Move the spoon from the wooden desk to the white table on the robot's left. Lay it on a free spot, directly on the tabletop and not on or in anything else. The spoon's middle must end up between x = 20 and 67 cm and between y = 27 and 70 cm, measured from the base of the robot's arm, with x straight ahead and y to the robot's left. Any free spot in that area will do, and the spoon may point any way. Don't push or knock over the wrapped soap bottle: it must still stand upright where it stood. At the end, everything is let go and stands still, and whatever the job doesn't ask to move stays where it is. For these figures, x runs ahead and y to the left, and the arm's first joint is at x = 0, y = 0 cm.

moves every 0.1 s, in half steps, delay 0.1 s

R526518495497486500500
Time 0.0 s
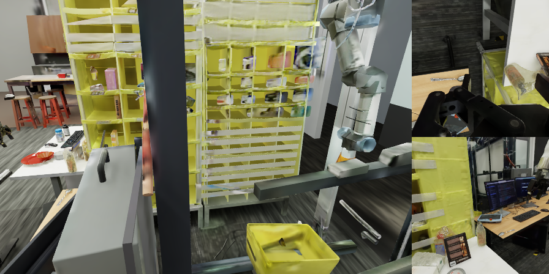C523 R164667622520595523486480597088e032607588

R553536490494472499500
R591562482490454500500
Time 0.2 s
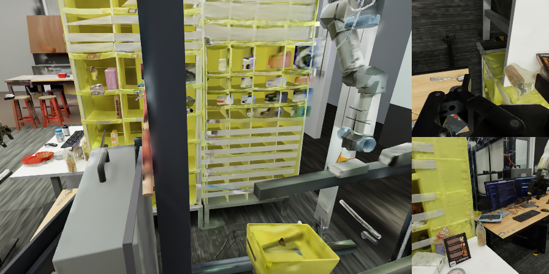C523 R164667621520595523483481597088e033606588

R620584477486440501500
R642596476482432503500
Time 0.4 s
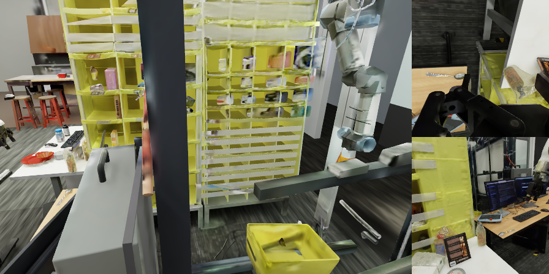C523 R169672620519595523472483595088e039601587

R654600475481428504500
R660604473479426506500
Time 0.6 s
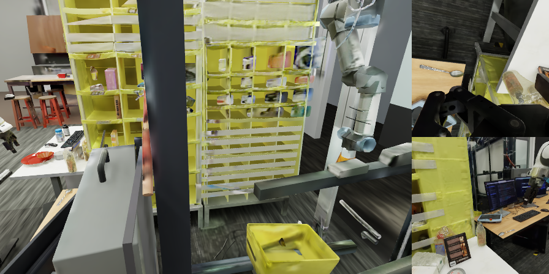C523 R178679618516596522457486589088e051594586

R663604471478424504500
R663606471478424501500
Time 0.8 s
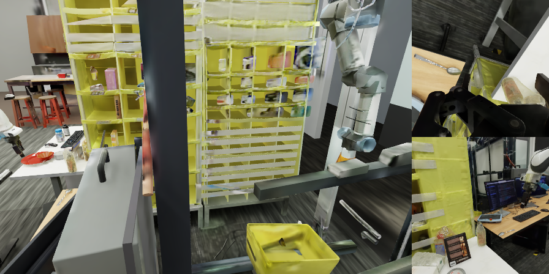C523 R190688616510597520437490577088e071587589

R663608471478424501500
R661610475480426500500
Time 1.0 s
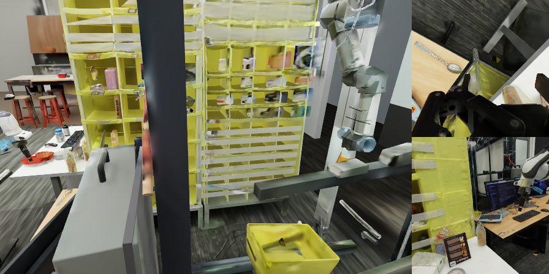C523 R199696614506598516424494564088e087585593

R659612476482426499500
R659614476482426499500
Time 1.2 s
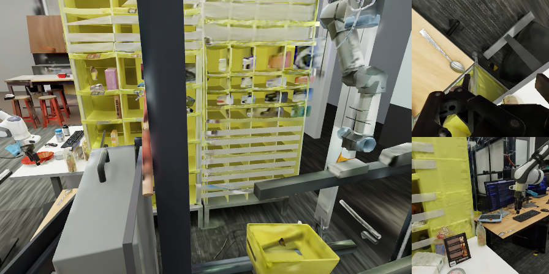C523 R207702612504599514415496553088e098585598

R658616477482426499500
R650612477482428499500
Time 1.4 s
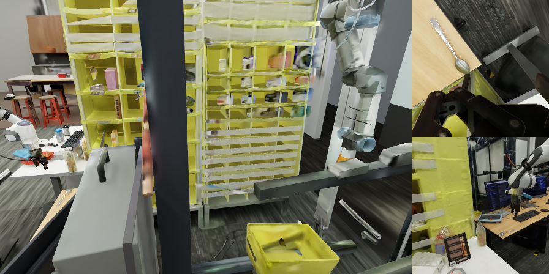C523 R216711610501600510407498537088e112588604

R645608477484432499500
R621588482489444498500
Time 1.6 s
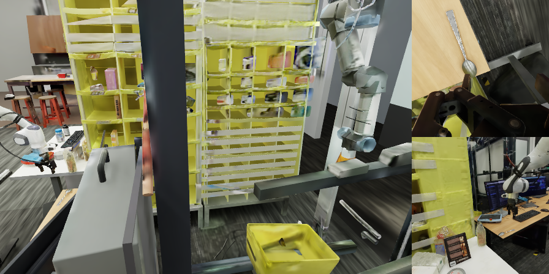C523 R227721608499600503401499515088e126594611

R604570485493456498500
R572540493498472497500
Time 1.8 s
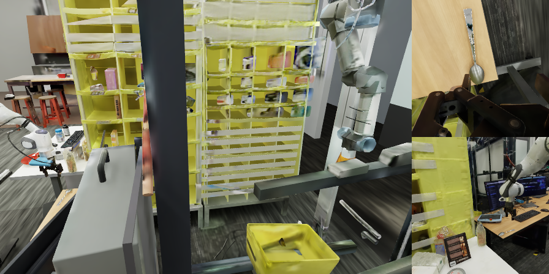C523 R232726607498600500400498505088e133599613

R550516500500484497500
R532500503502492496500
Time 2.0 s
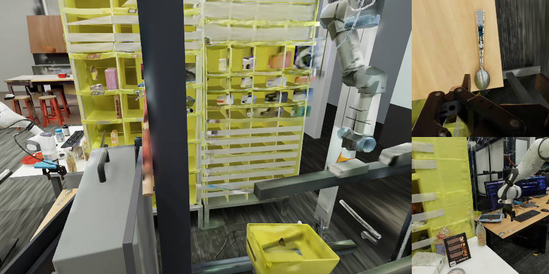C523 R237730606498600498400498498088e137602615

R524492505505496496500
R516492505505496496500
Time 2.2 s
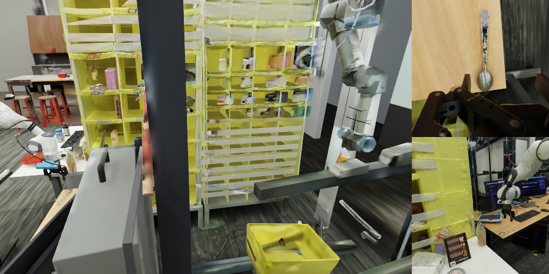C523 R238731606498600498400498497088e139603615

R515492504
R511496504
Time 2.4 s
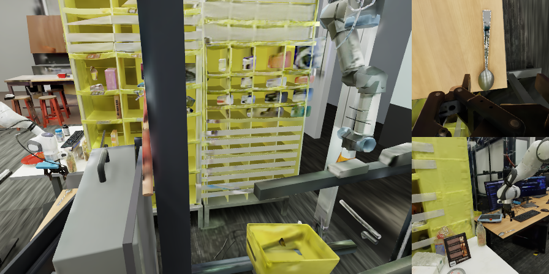C523 R239730606499600499400499496088e139603615

R507498502
hold
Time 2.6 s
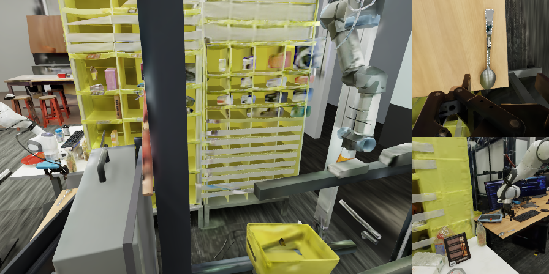C523 R240730606500600500400500495088e139603615

hold
hold
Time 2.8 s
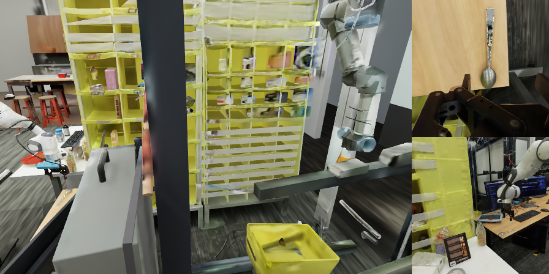C523 R240730606500600500400500495088e139603614

hold
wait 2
R503540510500502500482
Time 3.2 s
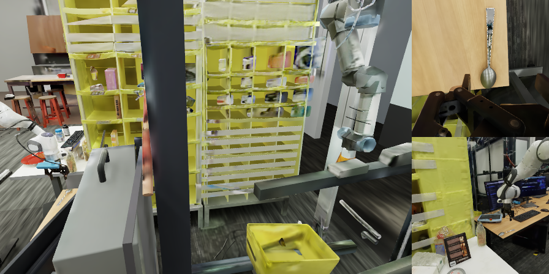C523 R240730607500600500400500495088e139604614

R507578522500502500482
R509620526500502500465
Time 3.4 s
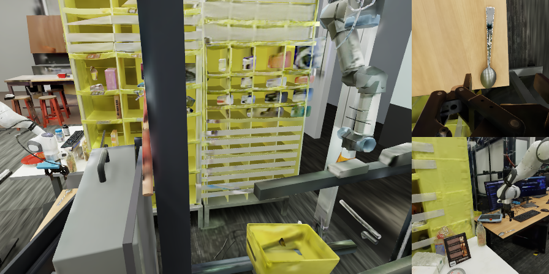C523 R240732607500600501400500495080e140604615

R510646520498500501475
R510642510497500500470
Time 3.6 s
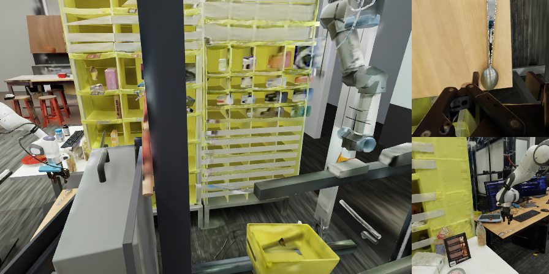C523 R240740610500600501400500496062e143608616

R511626502497500500480
R513592498499500498490
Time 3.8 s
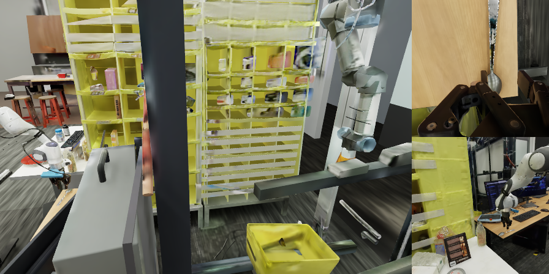C523 R240752611499600500400499496042e148614617

R514562499
R514534499
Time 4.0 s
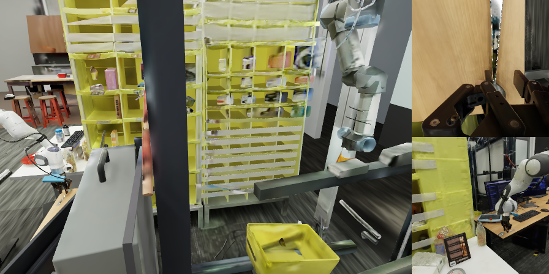C523 R240760611499600500400499496037e152618618

R513518500
R508508501
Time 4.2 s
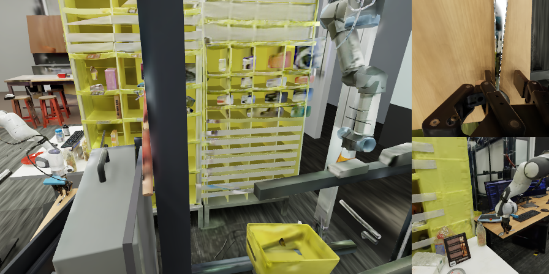C523 R240763610499600500400499496037e154621618

R507506502
R506506501
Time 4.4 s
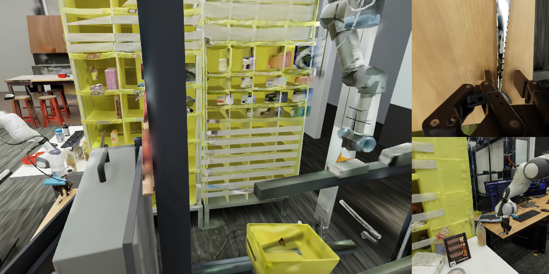C523 R241763610499600500400499496037e154621618

R503506500
R503506500
R503506500
R503506500
R503506500
R503506500
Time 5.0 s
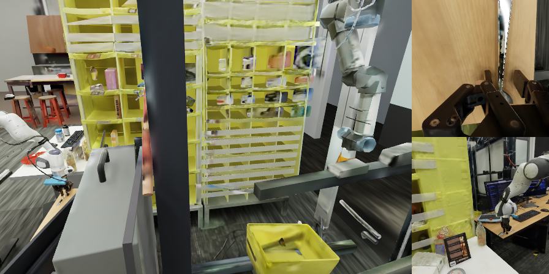C523 R241763611499600500400499496037e154621618

R500506500
R500506500
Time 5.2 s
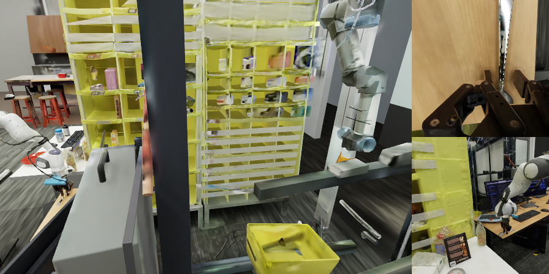C523 R241763611500600500400500496037e154621618

R500506500
R500506500
R499506498
R499506498
R499506498
R497506500
R497504500500500500463
R497500500500500500463
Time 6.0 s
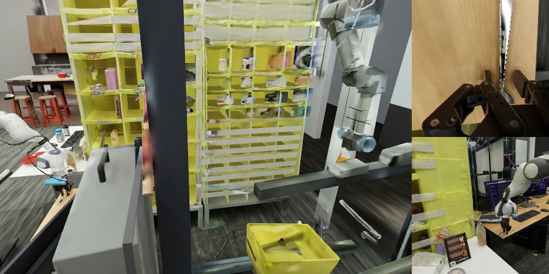C523 R242763611500600500400500496036e154621618

R497500500498500501466
R492500499500500503476
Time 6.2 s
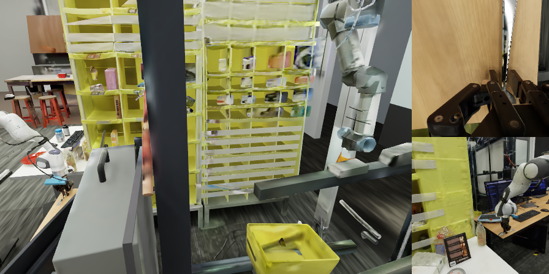C523 R242763611501600500400501496014e154621618

R490500500500500503486
R489500498500500503493
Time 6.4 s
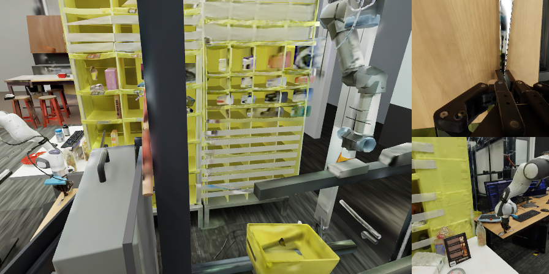C523 R243763611501600500400501496007e154621618

R489486498500500503493
R489472498500500503493
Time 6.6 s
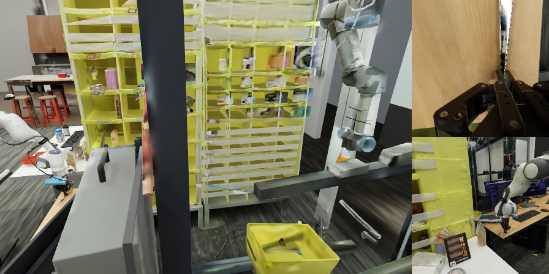C523 R243763611501600500400501496007e154621618

R487440502
R484408505
R475384514
R463370520
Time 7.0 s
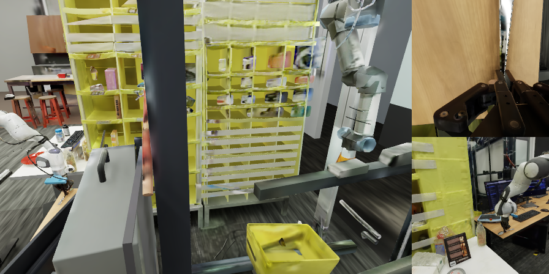C523 R244760611502600501400502495007e153620617

R456394515498502507493
R454424509498504507493
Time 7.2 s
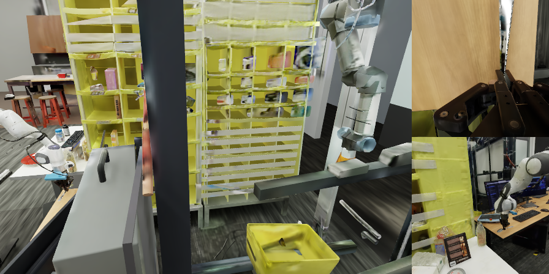C523 R244753613502600502400502494007e150616617

R457452500496504505493
R462470493495504506493
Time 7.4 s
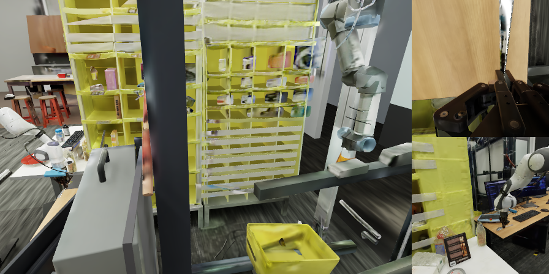C523 R243749615502600502400502494007e148613617

R467474490495504506493
R471472492494504505493
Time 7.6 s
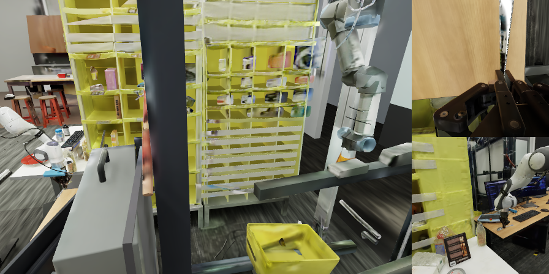C523 R242749614501600502400501494007e147612617

R478472497
R483476500
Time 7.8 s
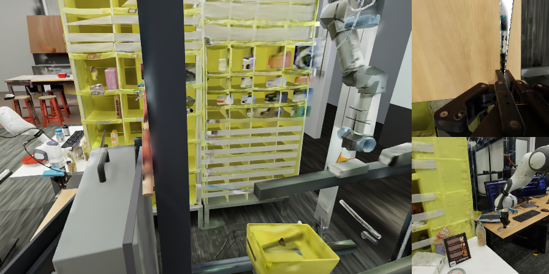C523 R240747613500600500400500496007e146611617

R490484503
R494494499
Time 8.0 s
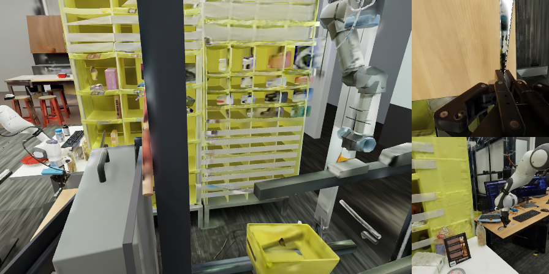C523 R239745614500600500400500496007e145610618

hold
R503506498
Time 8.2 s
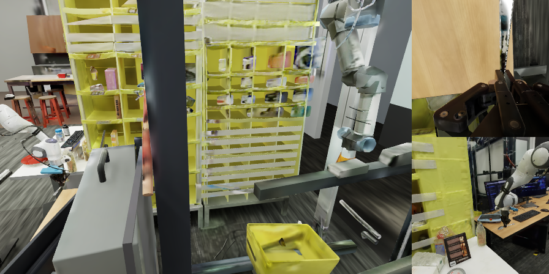C523 R238744614500600500400500496007e144609617

R506506498
R507506500
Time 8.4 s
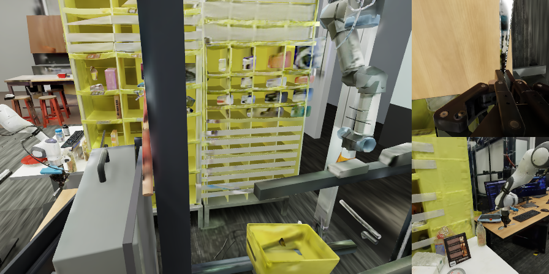C523 R238744614499600500400499496007e144609617

R507506500
R507506500
R507506500
R507504500
R507504500
R476492515502508499493
R447480530502518499493
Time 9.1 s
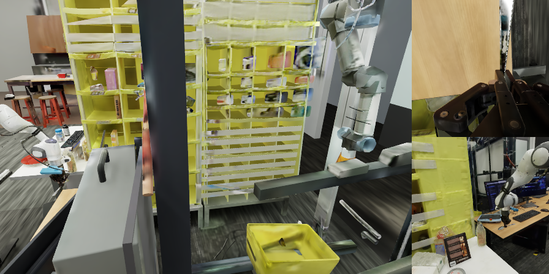C523 R238745614499600500400499497007e144609617

R402468559502532499493
R364454579500542497493
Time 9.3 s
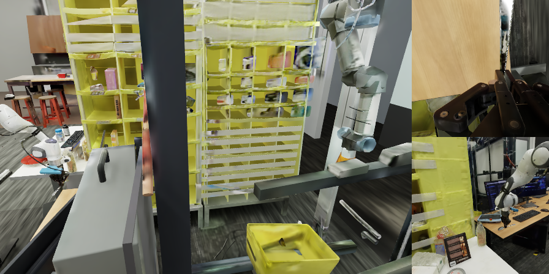C523 R235745615498600499400498501007e143608618

R340444597500548497493
R329442605502550496493
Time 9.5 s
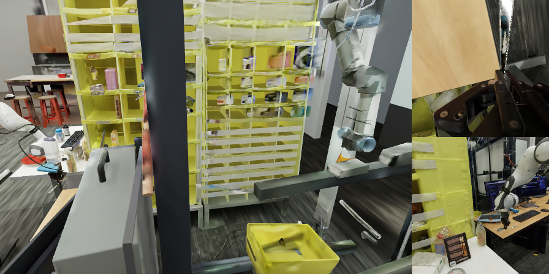C523 R227743622498600499401498512007e138604620

R328446611504552495493
R333450610502554493493
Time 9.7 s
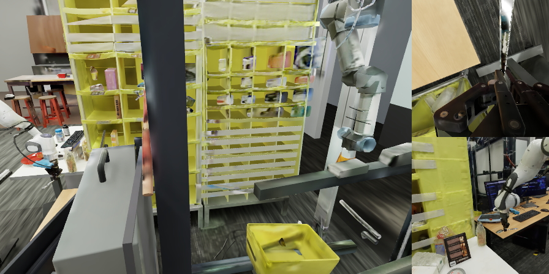C523 R216740631497600498403498524007e130599621

R340456613502554493493
R346462615504554495493
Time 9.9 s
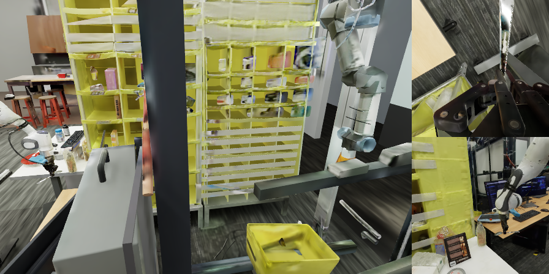C523 R202737642498600498409499540007e121594621

R357468622504552495493
R365472626505552494493
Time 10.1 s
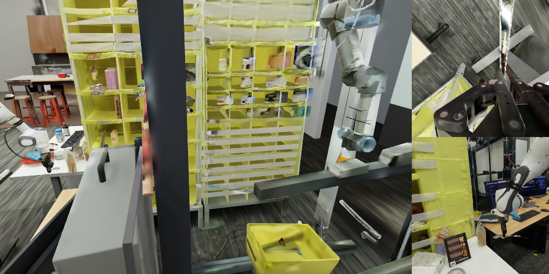C523 R194736650498600498413499549007e117592621

R373480635505552494493
R380486640505554494493
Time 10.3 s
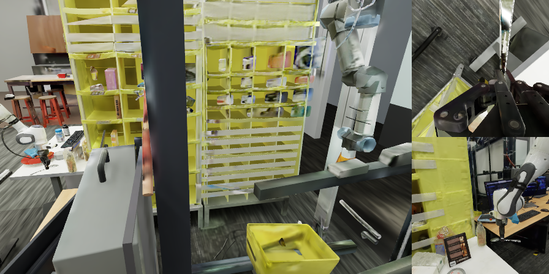C523 R185735660498600498420500560007e112590621

R392498643505554496493
R403510645505554496493
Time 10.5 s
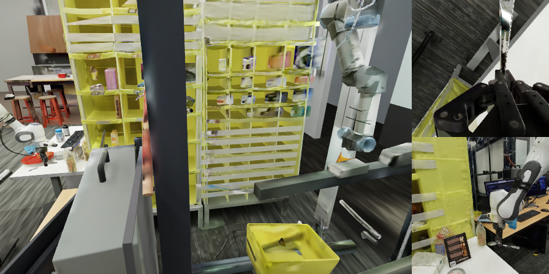C523 R176734671499600498429500570007e109590622

R427538630503540498493
R450564620503528498493
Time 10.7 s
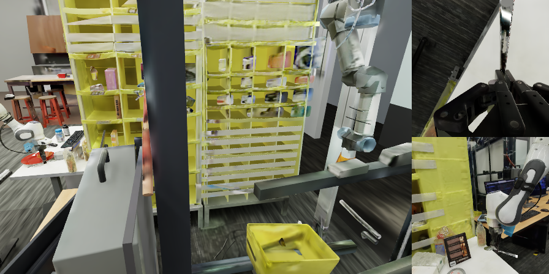C523 R168735682499600499438500579007e107590625

R476588585502516499493
R495602556502510499493
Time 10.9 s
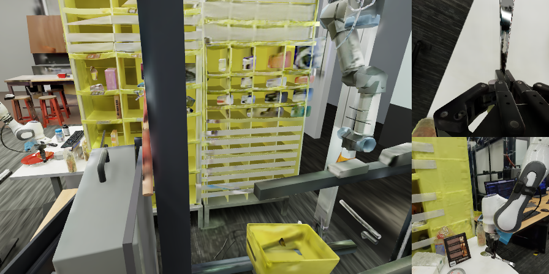C523 R163738690500600499443500582007e108592630

R506592531502506499493
R509574518
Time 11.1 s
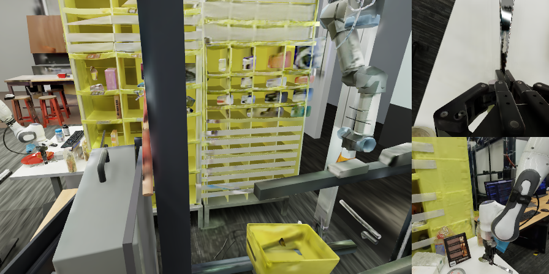C523 R162745694500600499444501583007e110595636

R506548515
R505526514
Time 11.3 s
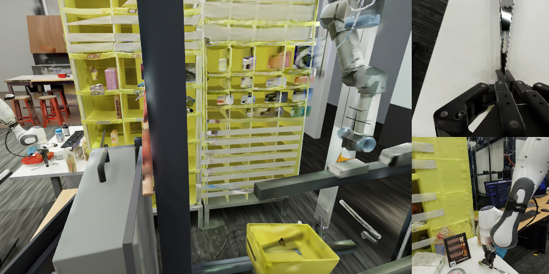C523 R162751694500600498445502583007e113599640

R505510514
R504502512
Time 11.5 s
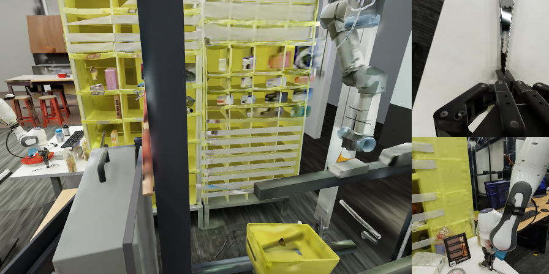C523 R162753694500600498445502583007e114600642

R503500510
R502500509
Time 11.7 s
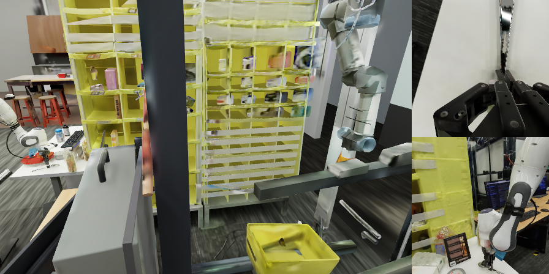C523 R163753695500600498445502583007e114600642

R500502507
R499502506
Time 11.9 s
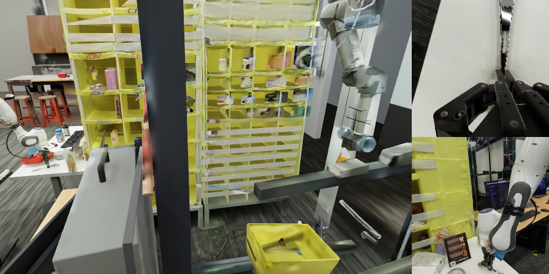C523 R163753696500600499446501584007e114600642

hold
hold
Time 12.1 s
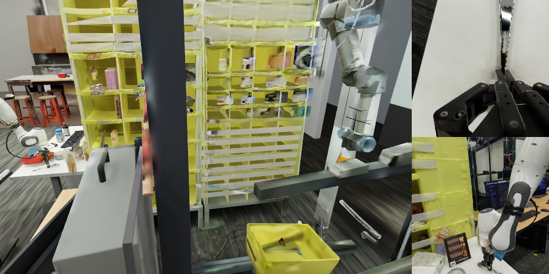C523 R163753696500600500446500584007e114600642

hold
hold
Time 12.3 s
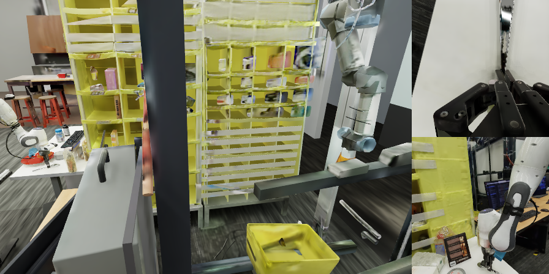C523 R163753696500600500446500584007e114600643

R500498497500500500529
R499496498500500500529
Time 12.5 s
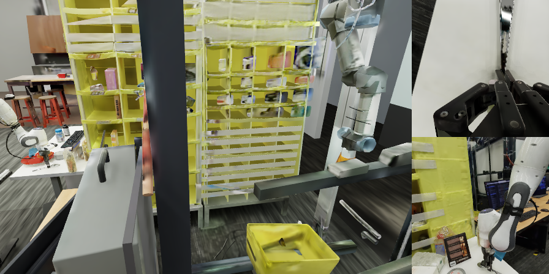C523 R163753696500600500446500584007e114600643

R499494498500500500527
R499492498500500500518
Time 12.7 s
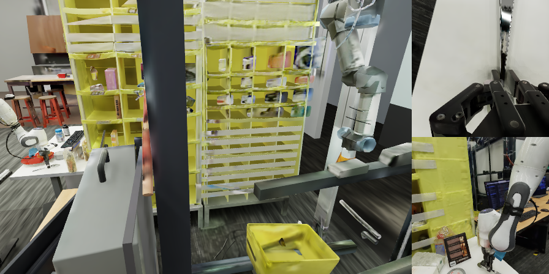C523 R163753696500600500446500584023e114600643

R499476498500500500521
R499460498500500500513
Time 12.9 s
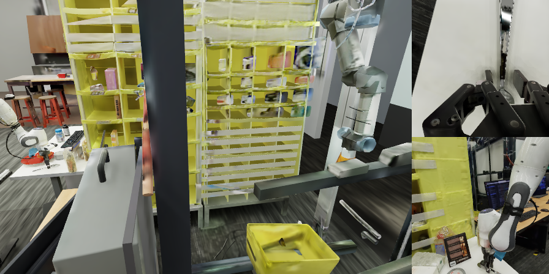C523 R163753696500600500446500584037e114600642

R499420498500500500533
R496386495498500501524
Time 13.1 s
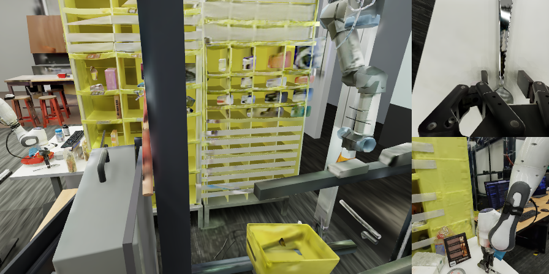C523 R163752697501600501446499584048e114600642

R494350489497500502539
R491328484496500501532
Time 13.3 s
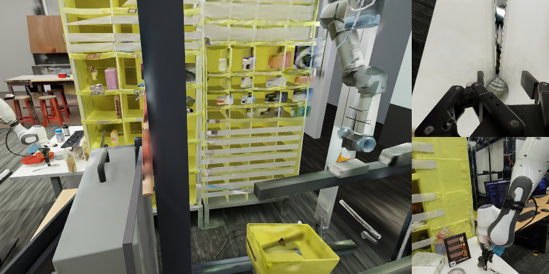C523 R164743698500600502445498584065e111596636

R487324482496502501522
R483332480494504502513
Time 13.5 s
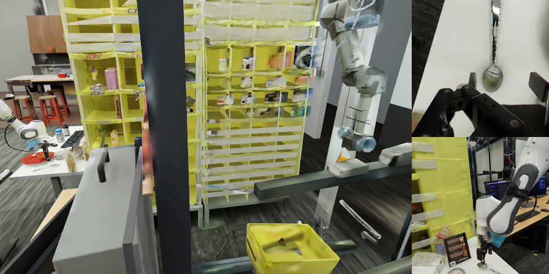C523 R165734699500600503444498583080e108593631

R482384479494504502500
R485432476493504500500
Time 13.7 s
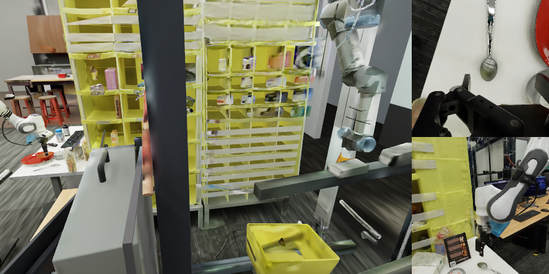C523 R164722699500600503444497583088e104589624

R488472477493504500500
R490494477490504500500
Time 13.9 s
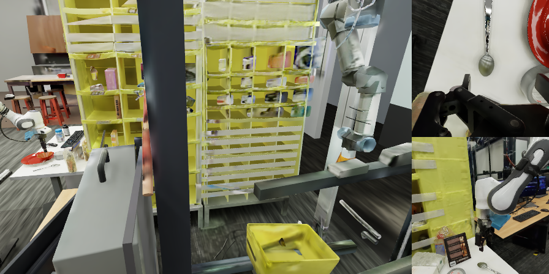C523 R164717699500600504444497583088e102587620

R490500477490504500500
R492498479492506499500
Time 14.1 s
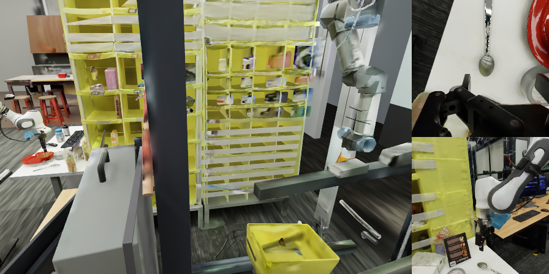C523 R164717698500600503444497583088e102587620

R491496484494504499500
R493496490
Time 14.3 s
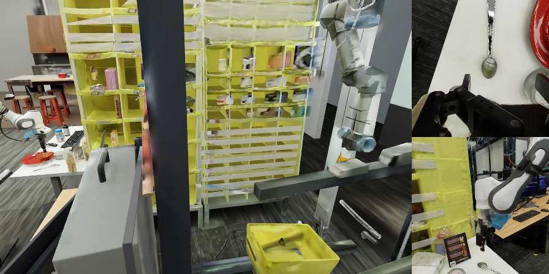C523 R164717697500600501445499584088e102587620

R495494494
R496492495
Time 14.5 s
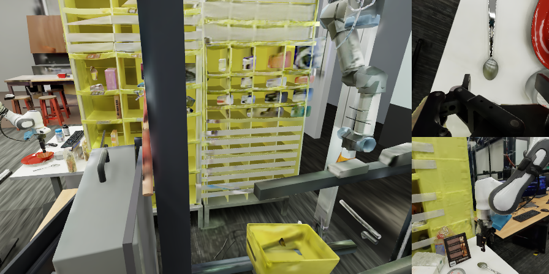C523 R163717696500600500446500584088e101587620

R498494497
R499496498
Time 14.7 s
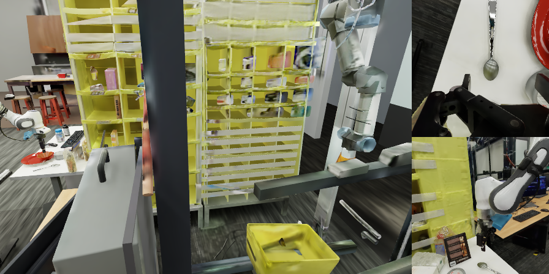C523 R163717696500600500446500584088e101587619

hold
hold
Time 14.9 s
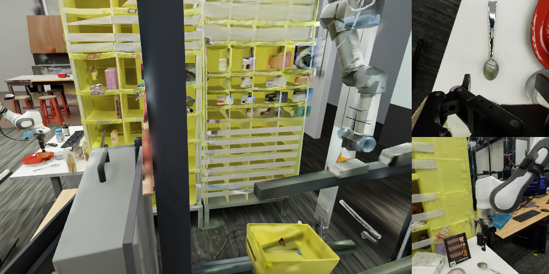C523 R163716696500600500446500584088e101587619

hold
hold
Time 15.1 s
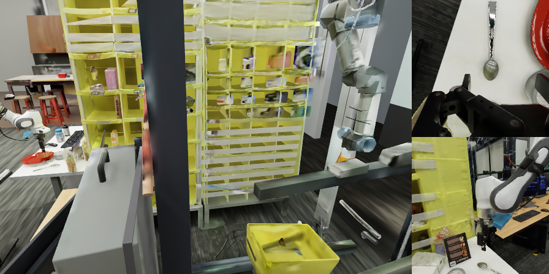C523 R163716696500600500446500584088e101587618

hold
hold
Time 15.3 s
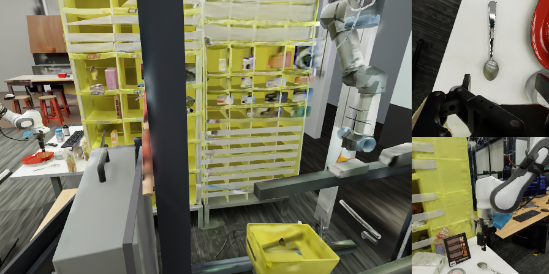C523 R163716696500600500446500584088e101587618

hold
hold
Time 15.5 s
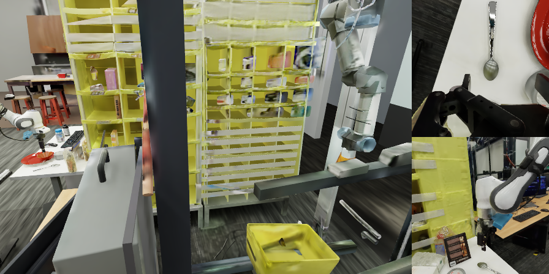C523 R163716696500600500446500584088e101587618

hold
hold
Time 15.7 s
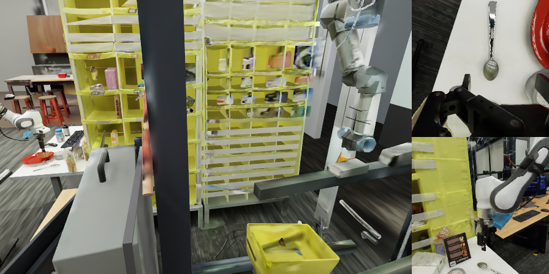C523 R163716696500600500446500584088e101587618

hold
hold
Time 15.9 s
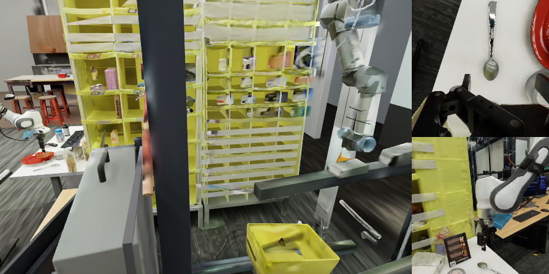C523 R163716696500600500446500584088e101587618

hold
hold
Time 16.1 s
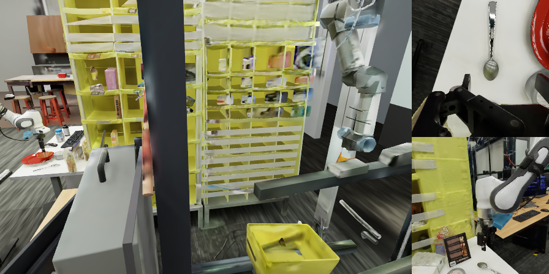C523 R163716696500600500446500584088e101587618

done
